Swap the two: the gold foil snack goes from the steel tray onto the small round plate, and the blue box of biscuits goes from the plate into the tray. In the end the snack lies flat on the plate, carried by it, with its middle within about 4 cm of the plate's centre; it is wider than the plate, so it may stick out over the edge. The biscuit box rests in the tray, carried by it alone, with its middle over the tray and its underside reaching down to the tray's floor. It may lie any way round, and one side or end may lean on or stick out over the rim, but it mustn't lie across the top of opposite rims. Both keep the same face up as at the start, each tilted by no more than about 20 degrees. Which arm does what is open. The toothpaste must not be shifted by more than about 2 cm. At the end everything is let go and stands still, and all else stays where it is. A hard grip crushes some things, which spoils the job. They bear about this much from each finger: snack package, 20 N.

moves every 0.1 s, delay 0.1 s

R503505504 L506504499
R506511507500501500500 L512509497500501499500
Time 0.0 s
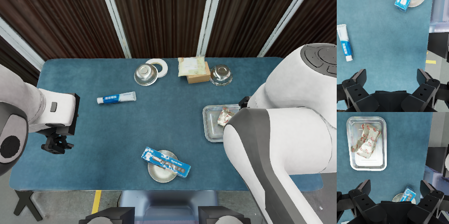C568 R551633289502600498504498400085e555548173 L426630289499600504502504400085e429549167

R511522514499503500500 L524517494499503498500
R517532519498504500500 L535525491499504497500
R522540523497506500500 L542532490499505496500
R524544524496507500500 L544534489499505495500
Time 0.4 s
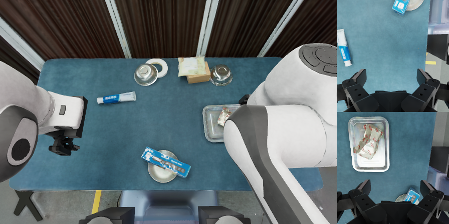C568 R553638294501600499502499400085e554546178 L432634288501600503497503400085e428549168

R525544524496507500500 L543534489499505495500
R525543525496508500500 L542534489498506495500
R525541526496508499500 L543534489498506495500
R525540528496509499500 L543534490498507494500
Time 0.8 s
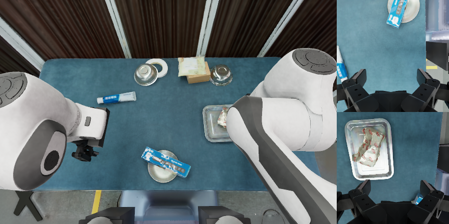C568 R559650300499600496495496400085e554542191 L444642285506600502491502400085e426549169

R519530522497507499500 L532527492498505495500
R519531523496507499500 L532527492498505495500
R520532524496508499500 L534528492498506495500
R522536526496509500500 L539531491498508494500
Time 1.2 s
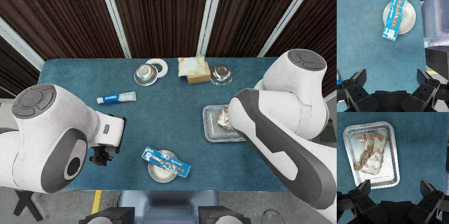C568 R563659305499600494489494401085e555540204 L454649283510599500486502401085e424547172

R518530521497508500500 L531527492498507495500
R518533521497508500500 L532528492498507495500
R517535522497508500500 L533530492498508495500
R517538524497508501500 L538533491498509494500
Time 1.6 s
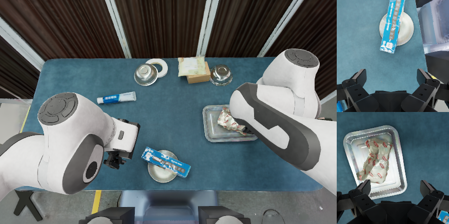C568 R568667311499600492482491402085e556541216 L463655281515599498479501402085e423545178

R514531520498507501500 L530528492498507496500
R513531519498507501500 L530530492497506496500
R513531518498506501500 L532531492497506496500
R513532518498506501500 L536534491498507495500
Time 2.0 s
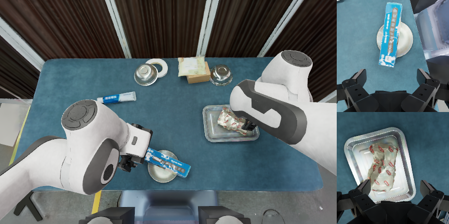C568 R572675315498599490478490403085e557543227 L472662279519598495472501404085e424543186

R512533517498506501500 L537538490498507496500
R511533515498505501500 L534539490498507496500
R509530513499505501500 L529536492498506497500
R506522510499504500500 L519527495498504498500
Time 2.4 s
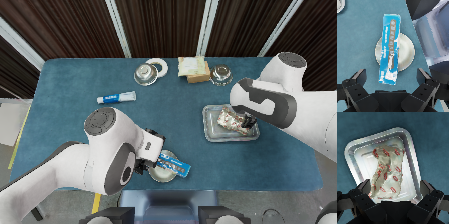C568 R574683319497599489474488404085e558546235 L482671276523597493466501406085e426541195

R505517508 L514523497499503499500
R504514507 L513520499
R504512506 L513519500
R504512505 L513518499499502499500
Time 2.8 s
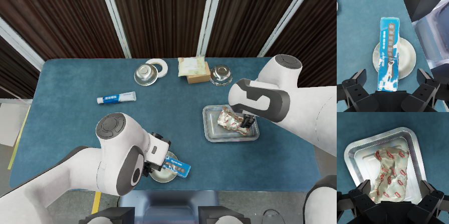C568 R575686320497599488474488404085e559547240 L485676275523597492465501407085e429540201

R503511504 L511516499
R503509503 L510515500
R503507503 L510514500
R503506503 L510514500
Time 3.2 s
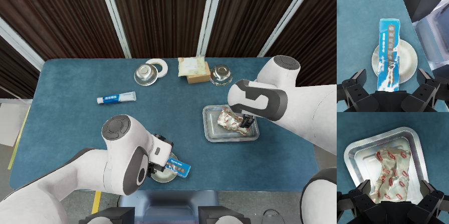C568 R575688321497599488474488404085e559548241 L487679274523597491464500407085e432540205

R503505503 L510515499
R502505502 L508512500
R501504501 L506510500
R500502501 L505507500
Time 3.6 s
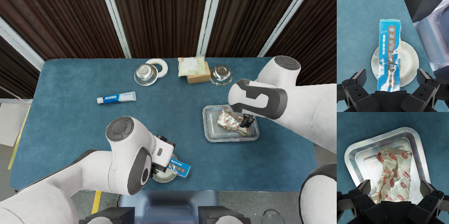C568 R576689321497599488472488405085e559549242 L488682274523597491463500407085e433540208

L504506500
L504505500
L504505500
L504505500
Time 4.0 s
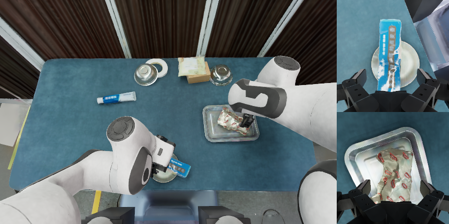C568 R576689322497599488471488405085e559549243 L489682274524597491463500407085e434541209

L503504500
L502502500
hold
hold
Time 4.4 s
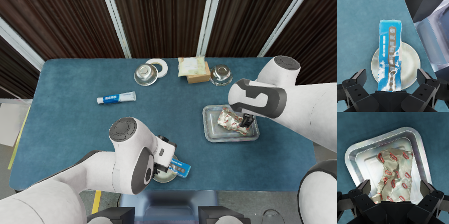C568 R576689322497599488471488405085e559549243 L490683274523597490463500407085e435541210

hold
hold
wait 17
R500506498 L501507498
R500512498 L503513497500501500500
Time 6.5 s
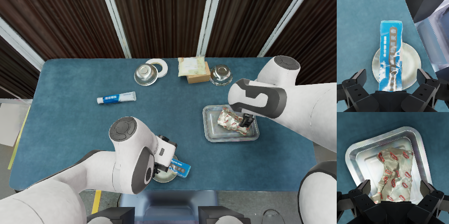C568 R576689322497599488472488405085e559549243 L490683274524597491463500407085e435541210

R500518499500499500500 L506520497500502500500
R501523501 L508526497500504500500
R501528503 L508532498500504501500
R502530505 L507534500500503501500
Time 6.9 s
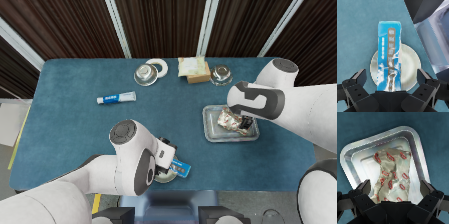C568 R575692320497599487472487405085e559550244 L491687273525596490462501408085e437541213

R502530505 L506534502
R503528506 L506531504
R503523506 L507524505
R503520506 L507521506
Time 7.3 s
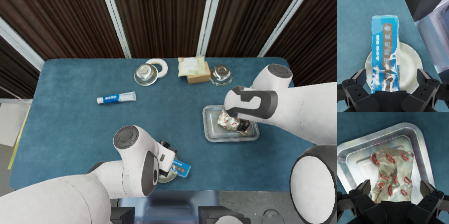C568 R575698319497599487471487405085e559552248 L490694272524596490461501408085e442543219

R503518506 L507518506
R503516507 L507517505
R502517506 L507517505
R502517505 L506517504
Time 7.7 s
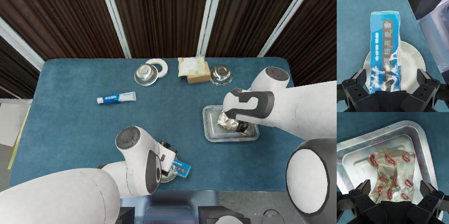C568 R575701319497599487471487405085e559553250 L491697272525596490461501408085e445544223

R502516504 L506514505
R502516503 L506512505
R502516503 L506510505
R502514503 L506508505
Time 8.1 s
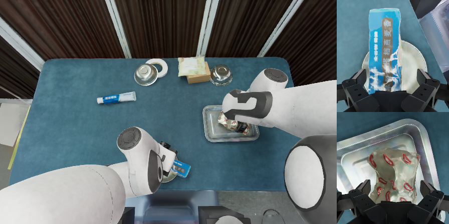C568 R575702319497599488471487405085e559554251 L491699272524596490460500408085e446545225

R502513503 L505508504
R502511503 L505507504
R503511504 L504507503
R503511504 L503506502
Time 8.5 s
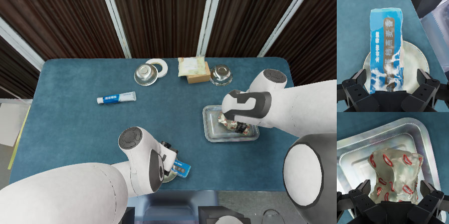C568 R575703319497599487471487405085e560554251 L492700273524597490460501408085e447545226

R503511504 L502503501
R503510503
R502508503
R502504503
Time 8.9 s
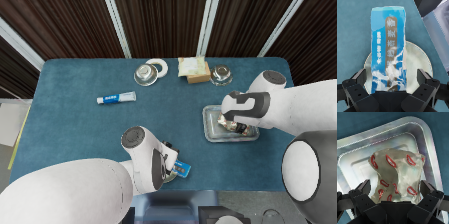C568 R575705319497599488472488405085e560555253 L492701273524597490460500408085e448546228

R502501504 L499498500
R501498504 L499498500
R500496504 L499498500
R499496502 L499498500
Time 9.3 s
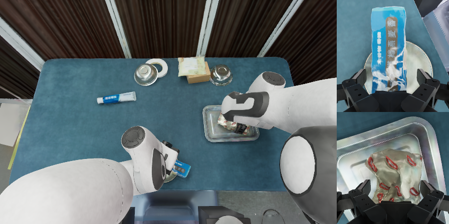C568 R576706320497599488473488405085e560556254 L492701273524597490460500408085e448546228

R499497500 L499498500
R499498498 L499498500
R499498497 L499498500
R499498497 L499498500
R499498497 L499498499
R499498497
R499498497
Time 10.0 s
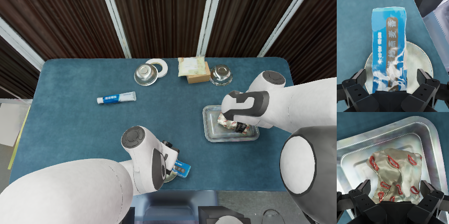C568 R575706321497599489473488405085e560556254 L493701274524597490460501408085e448546227

R499498497 L499500499
R499498497 L498500498
R499498497 L499500498
R499498498
R499498498
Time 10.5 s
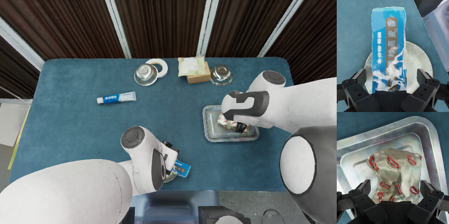C568 R575706321497599488473488405085e560556254 L492701273524597490460501408085e448546227

R500498498
R500499499
hold
hold
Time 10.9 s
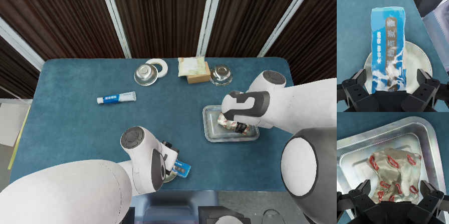C568 R575705320497599488473488405085e560555253 L492700273524597490460501408085e448546227

hold
hold
R500500500500500500485 L500500500499500500460
R500500500500500500485 L500500500499500500460
R500500500500500500488 L500500500499500500460
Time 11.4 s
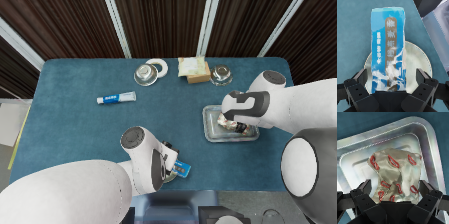C568 R575705320497599488473488405073e560555253 L492700273524597490460501408072e448546227

L500500500499500500460
R501501500 L501499500499500500461
R501500501 L501499499499500500471
R501493501 L499494500499500501479
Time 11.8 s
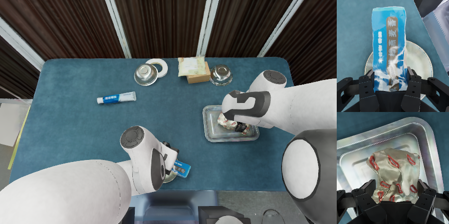C568 R575705320497599488473488405070e560555252 L492700274524597490460501408045e447546227

R501487501 L497487500499500501480
R501475501 L494473502500500500480
R501465501 L491459503500500499480
R501454500 L488448504
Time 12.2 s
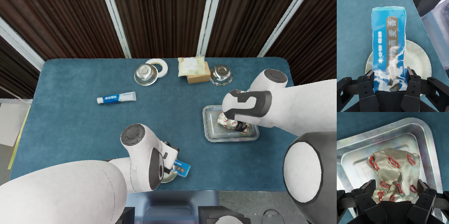C568 R575701320496599488473487405070e560553250 L491696274522597489459499409045e444544223

R502447500 L485441504
R503449499 L485445504
R504454498 L484452503
R504469497 L488468501
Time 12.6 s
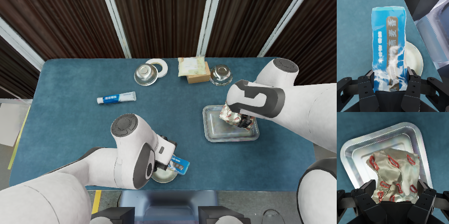C568 R574688321494599489473487405070e559549242 L489681276524596489459499409045e435541211

R505483496 L491482500
R505493496 L493493499
R505498496499499497500 L495498500
R505499497499499497500 L496499501
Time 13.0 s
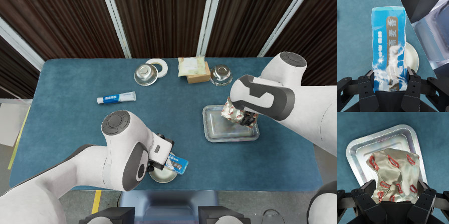C568 R574684321494599489473488405070e559547238 L487677275524596489459500409045e431540205

R505498498499500497500 L497498502
R504498499 L499498502
R502498500 L500498501
R501498501 L501498501
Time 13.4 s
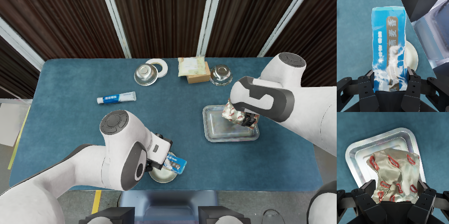C568 R575684320496599488473488405070e559547238 L486677276524597489460500408045e431540205

R500498501 L502499500
hold
hold
hold
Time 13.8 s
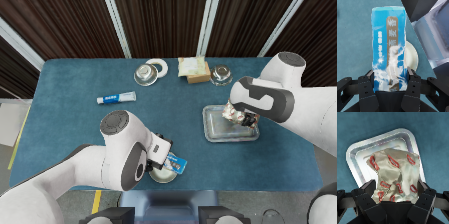C568 R575683320497599488472488405070e558546237 L486677276524597490460500409045e431540204

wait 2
R495498497 L495500505500499500490
R489496494 L489500510500498500490
R480493488 L479500518500496500490
R472490483499500499500 L471499524500494500490
R465489477 L464499529500492500490
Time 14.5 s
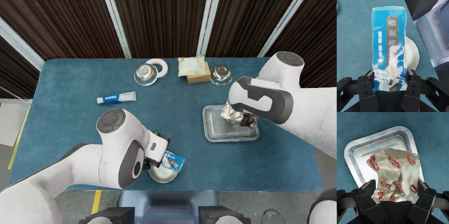C568 R572682318497599487472487405070e557546235 L482677279524597491463500407045e430540204

R462488475 L462499532500491500490
R464489475500500499500 L465499530500491499490
R463491473499500499500 L466500530499491499490
R462492472 L466501531499491499490
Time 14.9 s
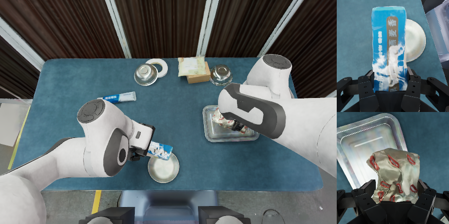C568 R561679312498599486472486405070e555543229 L471676287525597494475501403045e429540205

R459493471499500498500 L464502532499490500490
R458494471 L464504533499490500490
R457496470499500498500 L464505533499490500490
R458497470498500498500 L465506532499490500490
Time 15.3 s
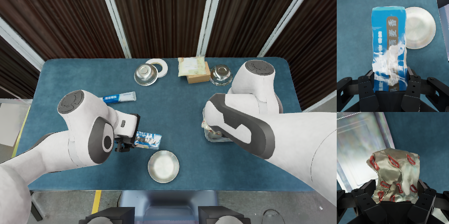C568 R549678305500599484472484405070e553542222 L460675295526597498487501401045e428540207

R470498477 L475506525499494500490
R469498478 L477506523499495501490
R467499477499501499500 L478506522499496501490
R461499474 L476506524499495500490
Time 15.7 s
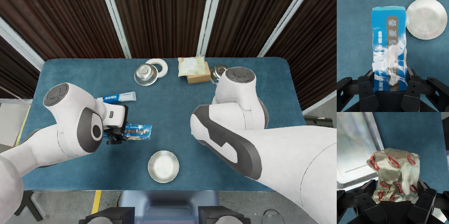C568 R539677298502598482472483406070e551541218 L452674302526597500495501400044e428541211

R468500479 L481506519498496500490
R465499478499501500500 L482507518498497500490
R464499477 L483507517499498501490
R458499474498502501500 L482507518499498501490
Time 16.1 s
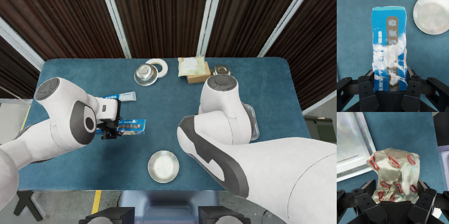C568 R530677292505598480472483406070e550541215 L446674306526596501500501400044e428541214

R466499479 L485506515
R465500478 L487506514
R464500477499502501500 L489506512
R459500474 L489506512499501500490
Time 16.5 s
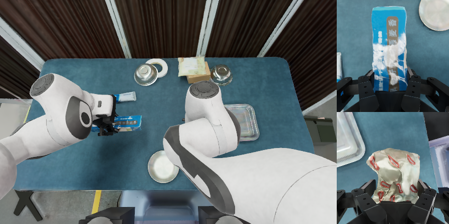C568 R520677286506598479471482406070e549541212 L443674309526597501503501400044e428541216

R466500478 L491507510
R465500477 L492507508
R464501477 L495507506
R459501474 L496507505
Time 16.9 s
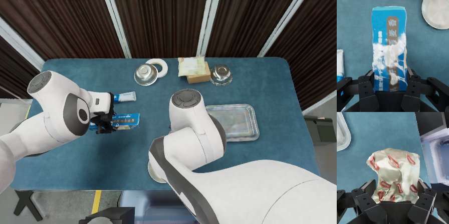C568 R510677280506597479471481406070e547541211 L441674310526597501504500400044e428541217

R467501479 L497507505
R467509479 L497506505
R468516480 L498506504
R467521481 L499504503
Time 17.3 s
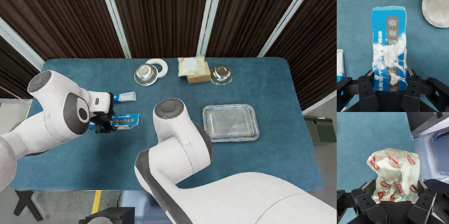C568 R501678273507597478471481406070e546541210 L440675311526597501502500400044e428541219

R469534484 L500502502
R473544488500502503500
R479542493499502503500 L502499500
R485543496499502503500 L502499499
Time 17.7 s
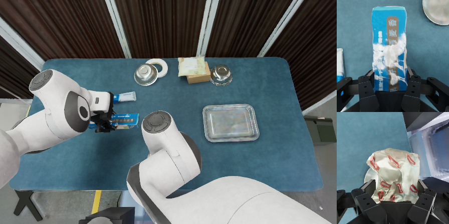C568 R495685268507598479471482406070e543542215 L440676312525597500502500400044e428542220

R489540500499502502500 L502499499
R490536502 L502499499
R492527503 L502499499
R492523504 L502499499
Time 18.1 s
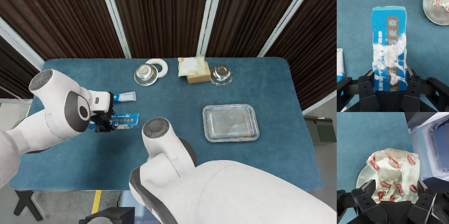C568 R494694267507597477470480407070e539543223 L440676312526597500502500400044e428542220

R492520505 L502499499
R492519506 L501499499
R492519506
R492517506
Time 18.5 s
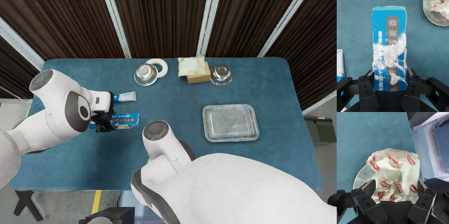C568 R494698267507597477470480407070e538545227 L440676312526597500502500400044e428542220

R493517506
R493517507
R493518507
R493515507
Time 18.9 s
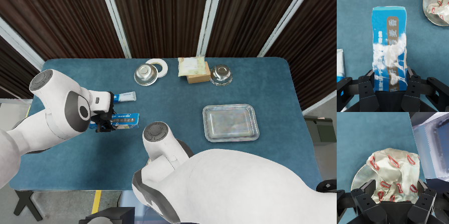C568 R494700267507597477470480407070e537546230 L440676312526597500502500400044e428542220

R493512506
R493510506
R494508506
R494507506
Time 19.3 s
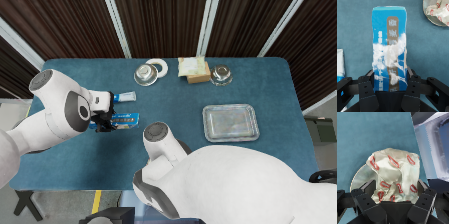C568 R493702267507597477470480407070e536546232 L440676312526597500502500400044e428542220

R494507506
R495507505
R497506503
R498504502
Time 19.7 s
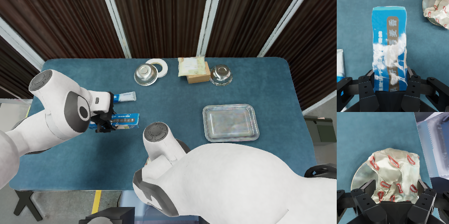C568 R492703268505597478470481407070e535547234 L440676311526597500502500400044e428542220

hold
hold
hold
hold
R501499500500500501515
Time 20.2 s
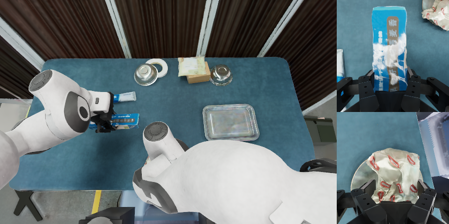C568 R492704268505597478470480407070e535548235 L440676311526597500502500400044e428542220

R501499500500500501515
R501499499500499500512
R500499498
R500494499
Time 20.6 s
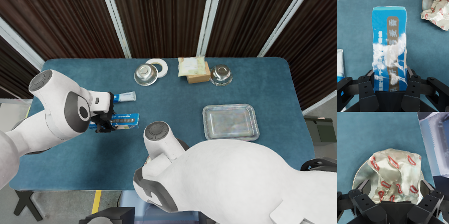C568 R492704269505597478469481407085e535548235 L440676311526597500502500400044e428542220

R499489500
R499478502
R499468505
R501455506 L507500501
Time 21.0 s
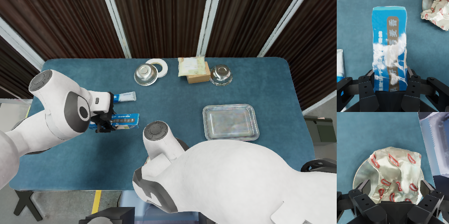C568 R491702270505598479470481407085e536547233 L440676311526597500502500400044e428542220

R501445507 L514500501
R502452504 L515500502
R508451503 L523500503
R515452501 L529501504
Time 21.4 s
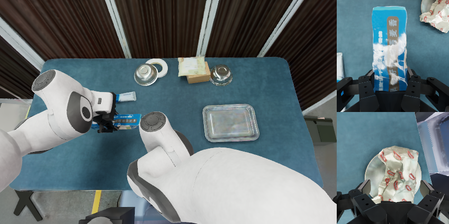C568 R491690274506598480470482406085e540544224 L444676311526596500500500400044e429542220

R519451501 L533501505
R530457500 L539501507501497501490
R538463499 L544502508501497501490
R546470496 L547503510501497501490
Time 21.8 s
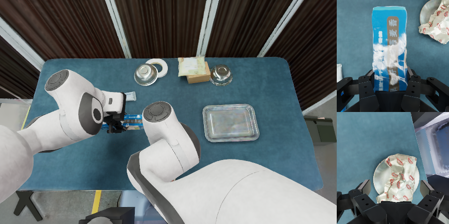C568 R498680277507598480470483406085e544541215 L454675311527596500500500400044e430542220

R536479492 L535504510500497501490
R538485489 L536505511500497501490
R540488488499499502500 L538507512500497501490
R546490488500499502500 L545507513500497501490
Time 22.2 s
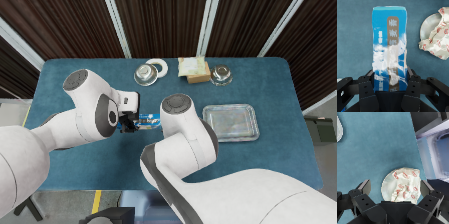C568 R509676278506598479469482406085e547541208 L465674311527596500500500400044e433542221

R539490489 L538508512500497501490
R541490489 L540508512500497501490
R543490490502498501500 L542508513500497501490
R548490491502498501500 L547508513500497501490
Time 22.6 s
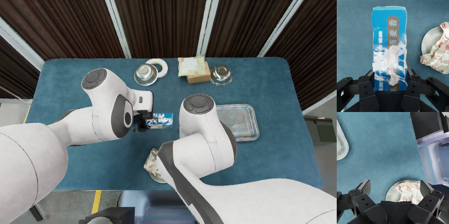C568 R520676278505598480469482407085e550540203 L477674312527596500500500400044e436543223

R539491491 L539508513500497501490
R540491491503498502500 L541509513500497501490
R542491491503498502500 L542509513500497501490
R547491492504498502500 L547509513500497501490
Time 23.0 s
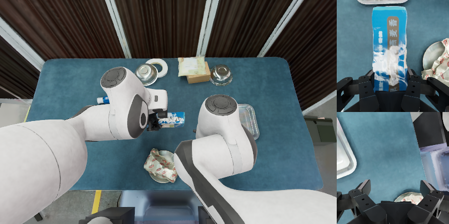C568 R532675278504598482469484406085e552541197 L489674313527596500501500400044e439544226

R538492492504498502500 L539509512
R538493493504498502500 L541509513
R539493493505498502500 L543509513
R544494494505498502500 L548509514500498502490
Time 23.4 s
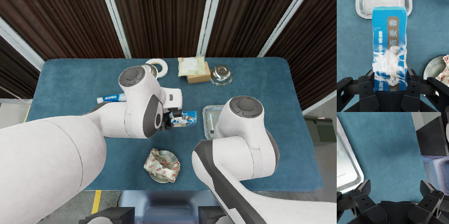C568 R544674278504599484469486406085e553541192 L500674314527596500502499400044e443545229

R535495494505498502500 L540509513
R536495494505498502500 L542510513
R537495495505498502500 L543510513
R543495495506498502500 L548510514
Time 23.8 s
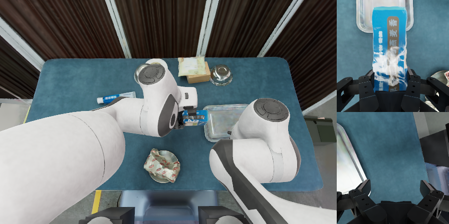C568 R556673278503599487469489406085e553542189 L512674315527596500502499400044e447547233

R534495495505498502500 L540510513
R534496495505498502500 L543510512
R535496495505497502500 L545510512
R541496496505497502500 L550510513
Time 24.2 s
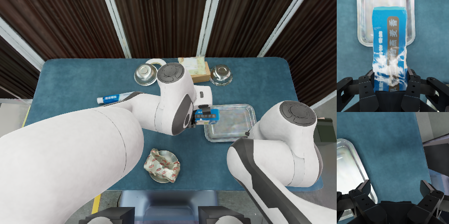C568 R568672279503599490469492405085e553542187 L523674316527596500502500400044e451550236

R532496495504498502500 L542510511
R533496496504498502500 L543510511
R534495498505498502500 L545511511
R540495499505498502500 L549510511
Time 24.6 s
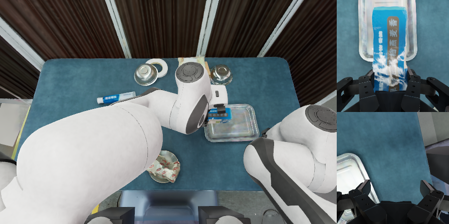C568 R580672278502600494470495405085e553543187 L535675317527596501502501400044e456553239

R532495499504498502500 L541510510
R531496500503498502500 L543511509499498502490
R530497501502498501500 L544513510498498502490
R533498502502498501500 L549513510498498502490
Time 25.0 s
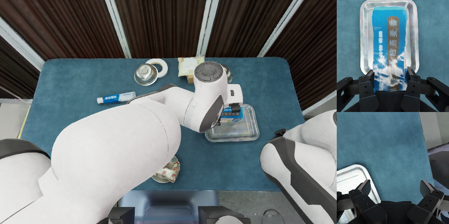C568 R590670278501600498470498405085e554543187 L547675318528596502502501400044e461557242

R527499501 L540513510498498502490
R525500501 L539521510499498502490
R524500501 L538528511499498503490
R525500501501498501500 L541534511499498503490
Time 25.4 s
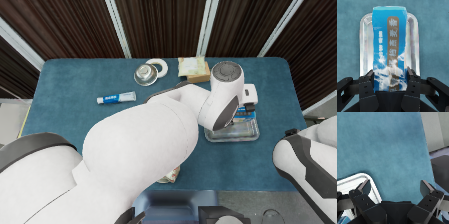C568 R598670278501600499470499405085e555542189 L558677319528596502503501400044e467563245

R524499501 L535543511499499503490
R521500501 L528548510499499503490
R517500501 L519548510499498502490
R510500501 L512537511
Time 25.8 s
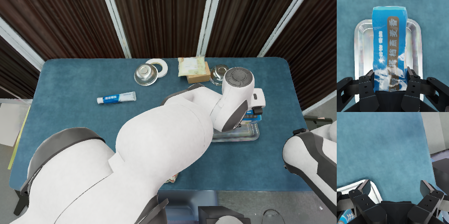C568 R604670278501600499470500405085e557542192 L566687319527596500502499400044e473570249

R506500501 L508531512
R503500500 L507526512
L507525511
L506524509
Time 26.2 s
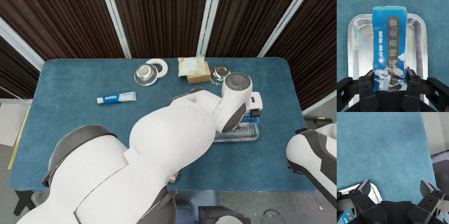C568 R605670279501600499470499405085e557541193 L567693319526597499503499400044e476574251

L506522509
L506521508
L506520508
R498499501 L506519508
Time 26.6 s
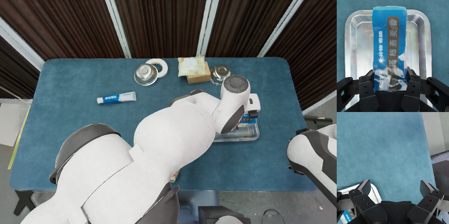C568 R606670278500600499471499404085e557541193 L567697320526597499503499400044e477576252

R498499502 L506520508
R497500502 L507518507
R498500502 L507515507
R498500501 L507512507
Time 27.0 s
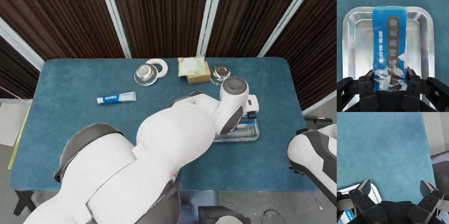C568 R606670278500600499472500404085e557541193 L567699320526597499503499400044e477578253

L506510507
L506510507
L505509506
L504508504
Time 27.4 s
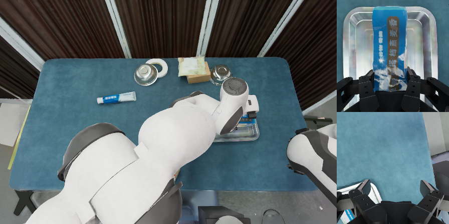C568 R606670279500600499472500404085e558541193 L567701321526597501503500400044e478579254

L503504502
hold
hold
hold
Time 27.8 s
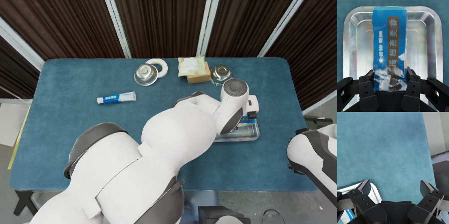C568 R606670279500600499472500404085e558541193 L569702322526597501504500400044e479581254

L498499499
L498499499
L498499499
L498499499
L498499499
L498499499
L498499499
L498499499
L498499499
L498499499
L498499499
L499499498
L499499498
L499499498
L499499499
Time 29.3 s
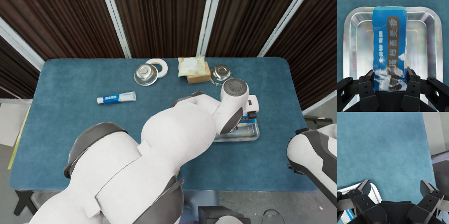C568 R606670279500600499471500404085e558541193 L569702322526597501504500400044e479581255

hold
hold
L499499500500501501540
L499498500500501501540
L499498500500500500540
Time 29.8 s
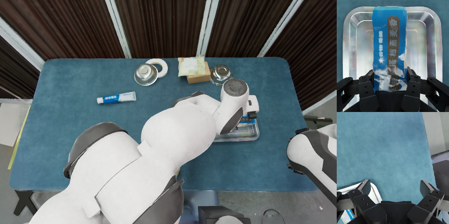C568 R606670279500600499471500404085e558541193 L568702322526597501504500400053e479581255

L499499499500500500532
L498497499499500501523
L498493499499500501515
L498484499499500501506
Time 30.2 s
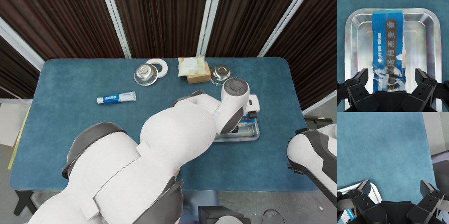C568 R606670279500600499471500404085e558541193 L569701322526596502504501400085e478580254

L498476499
L497464498
L496456498
L484451495
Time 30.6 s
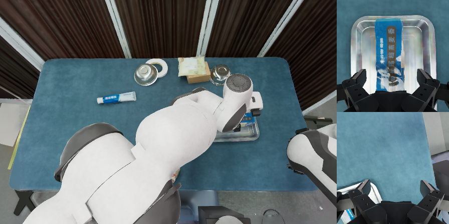C568 R606670279500600499471500404085e558541193 L569692322527596501503501400085e476575252

L473448493
L460459489499499504500
L451471486499499505500
L448481484499500506500
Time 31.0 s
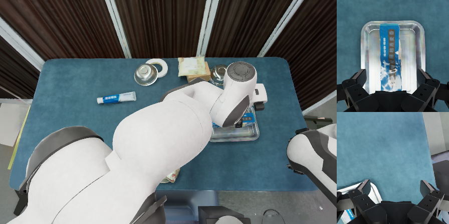C568 R606670279500600499471500404085e558541193 L562678321525597502504501400085e470566247

L446488483499500506500
L446490483499500506500
L447490483499501506500
L448488484499501506500
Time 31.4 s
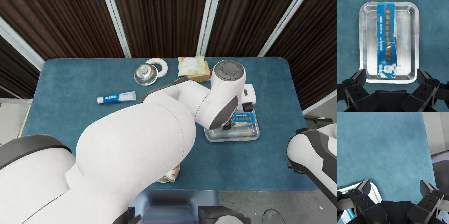C568 R606670279500600499471500404085e558541193 L548675317520598502505501400085e463558242

L448487484499501506500
L449487485499501506500
L449487485499502506500
L449487485499502506500
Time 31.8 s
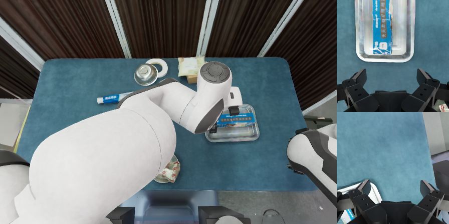C568 R606670279500600499471500404085e558541193 L533672313514599501505500400085e456552236

L450486486500502506500
L450486486500501506500
L451486486500501505500
L451486486499501505500
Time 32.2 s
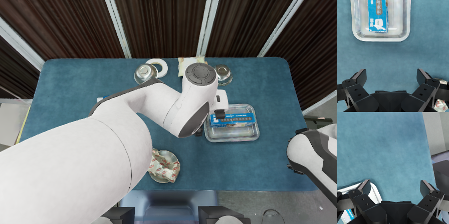C568 R606670279500600499471500404085e558541193 L519669309508600501505501400085e449547230

L451486486499501505500
L453486487499501504500
L457486488500501504500
L471489492
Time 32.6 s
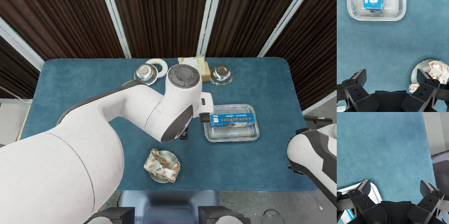C568 R606670279500600499471500404085e558541193 L505666306503600500505500400085e443544223

L476490493
L480492494499502501500
L480493495
L481493497499502501500
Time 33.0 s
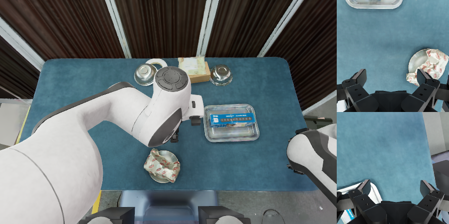C568 R606670279500600499471500404085e558541193 L499664303502600500505500400085e439542219

L485493498
L488494499
L490494499500501501500
L490494499
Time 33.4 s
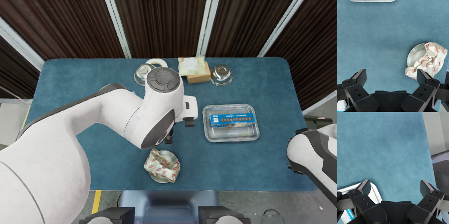C568 R606670279500600500471500404085e558541193 L495663302501600500505500400085e436541216

L490494500
L489494500
L492494501
L495495501
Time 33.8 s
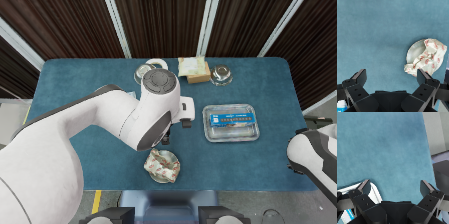C568 R606670279500600500471500404085e558541193 L492663301500600501505501400085e435541215

L497496502
L499496502
L499497503
L499497503
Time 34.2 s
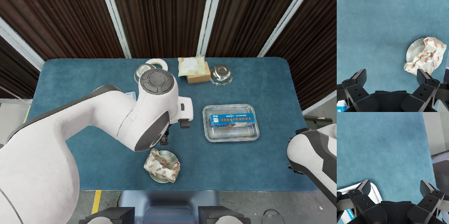C568 R606670279500600500471500404085e558541193 L491662301500600501505501400085e435541214

L500497503
L501498503
L502498502
L502499502
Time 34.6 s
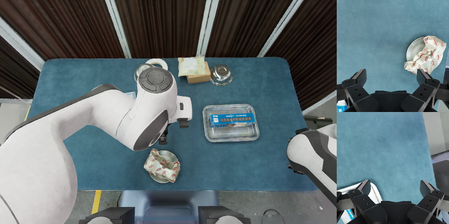C568 R606670279500600500471500404085e558541193 L491662301500600500504500400085e434541214

L502500501
L502501501
L501502500
L501502500
L501502500
L501502500
L501502500
L501502500
L501502500
hold
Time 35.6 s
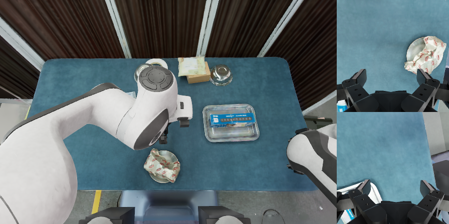C568 R606670279500600500471500404085e558541193 L491661301500600500504500400085e434541214

hold
hold
L502499501
L502499501
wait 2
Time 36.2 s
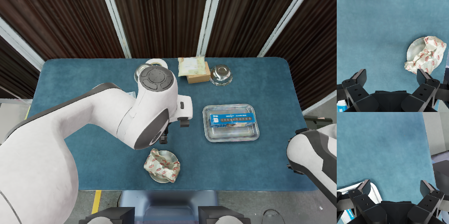C568 R606670279500600500471500404085e558541193 L491661302500600500504500400085e435541214

hold
hold
hold
hold
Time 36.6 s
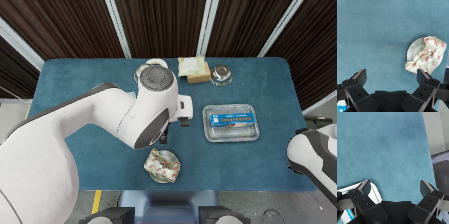C568 R606670279500600500471500404085e558541193 L491662302500600500504500400085e435541214

hold
hold
hold
hold
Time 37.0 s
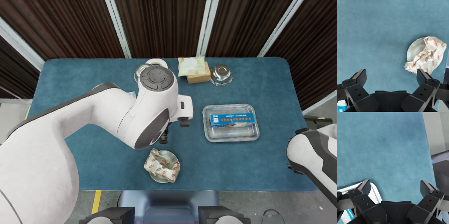C568 R606670279500600500471500404085e558541193 L491662302500600500504500400085e435541214

hold
hold
hold
hold
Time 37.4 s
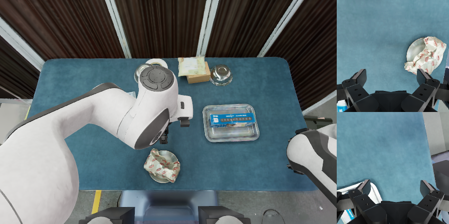C568 R606670279500600500471500404085e558541193 L491662302500600500504500400085e435541214

done
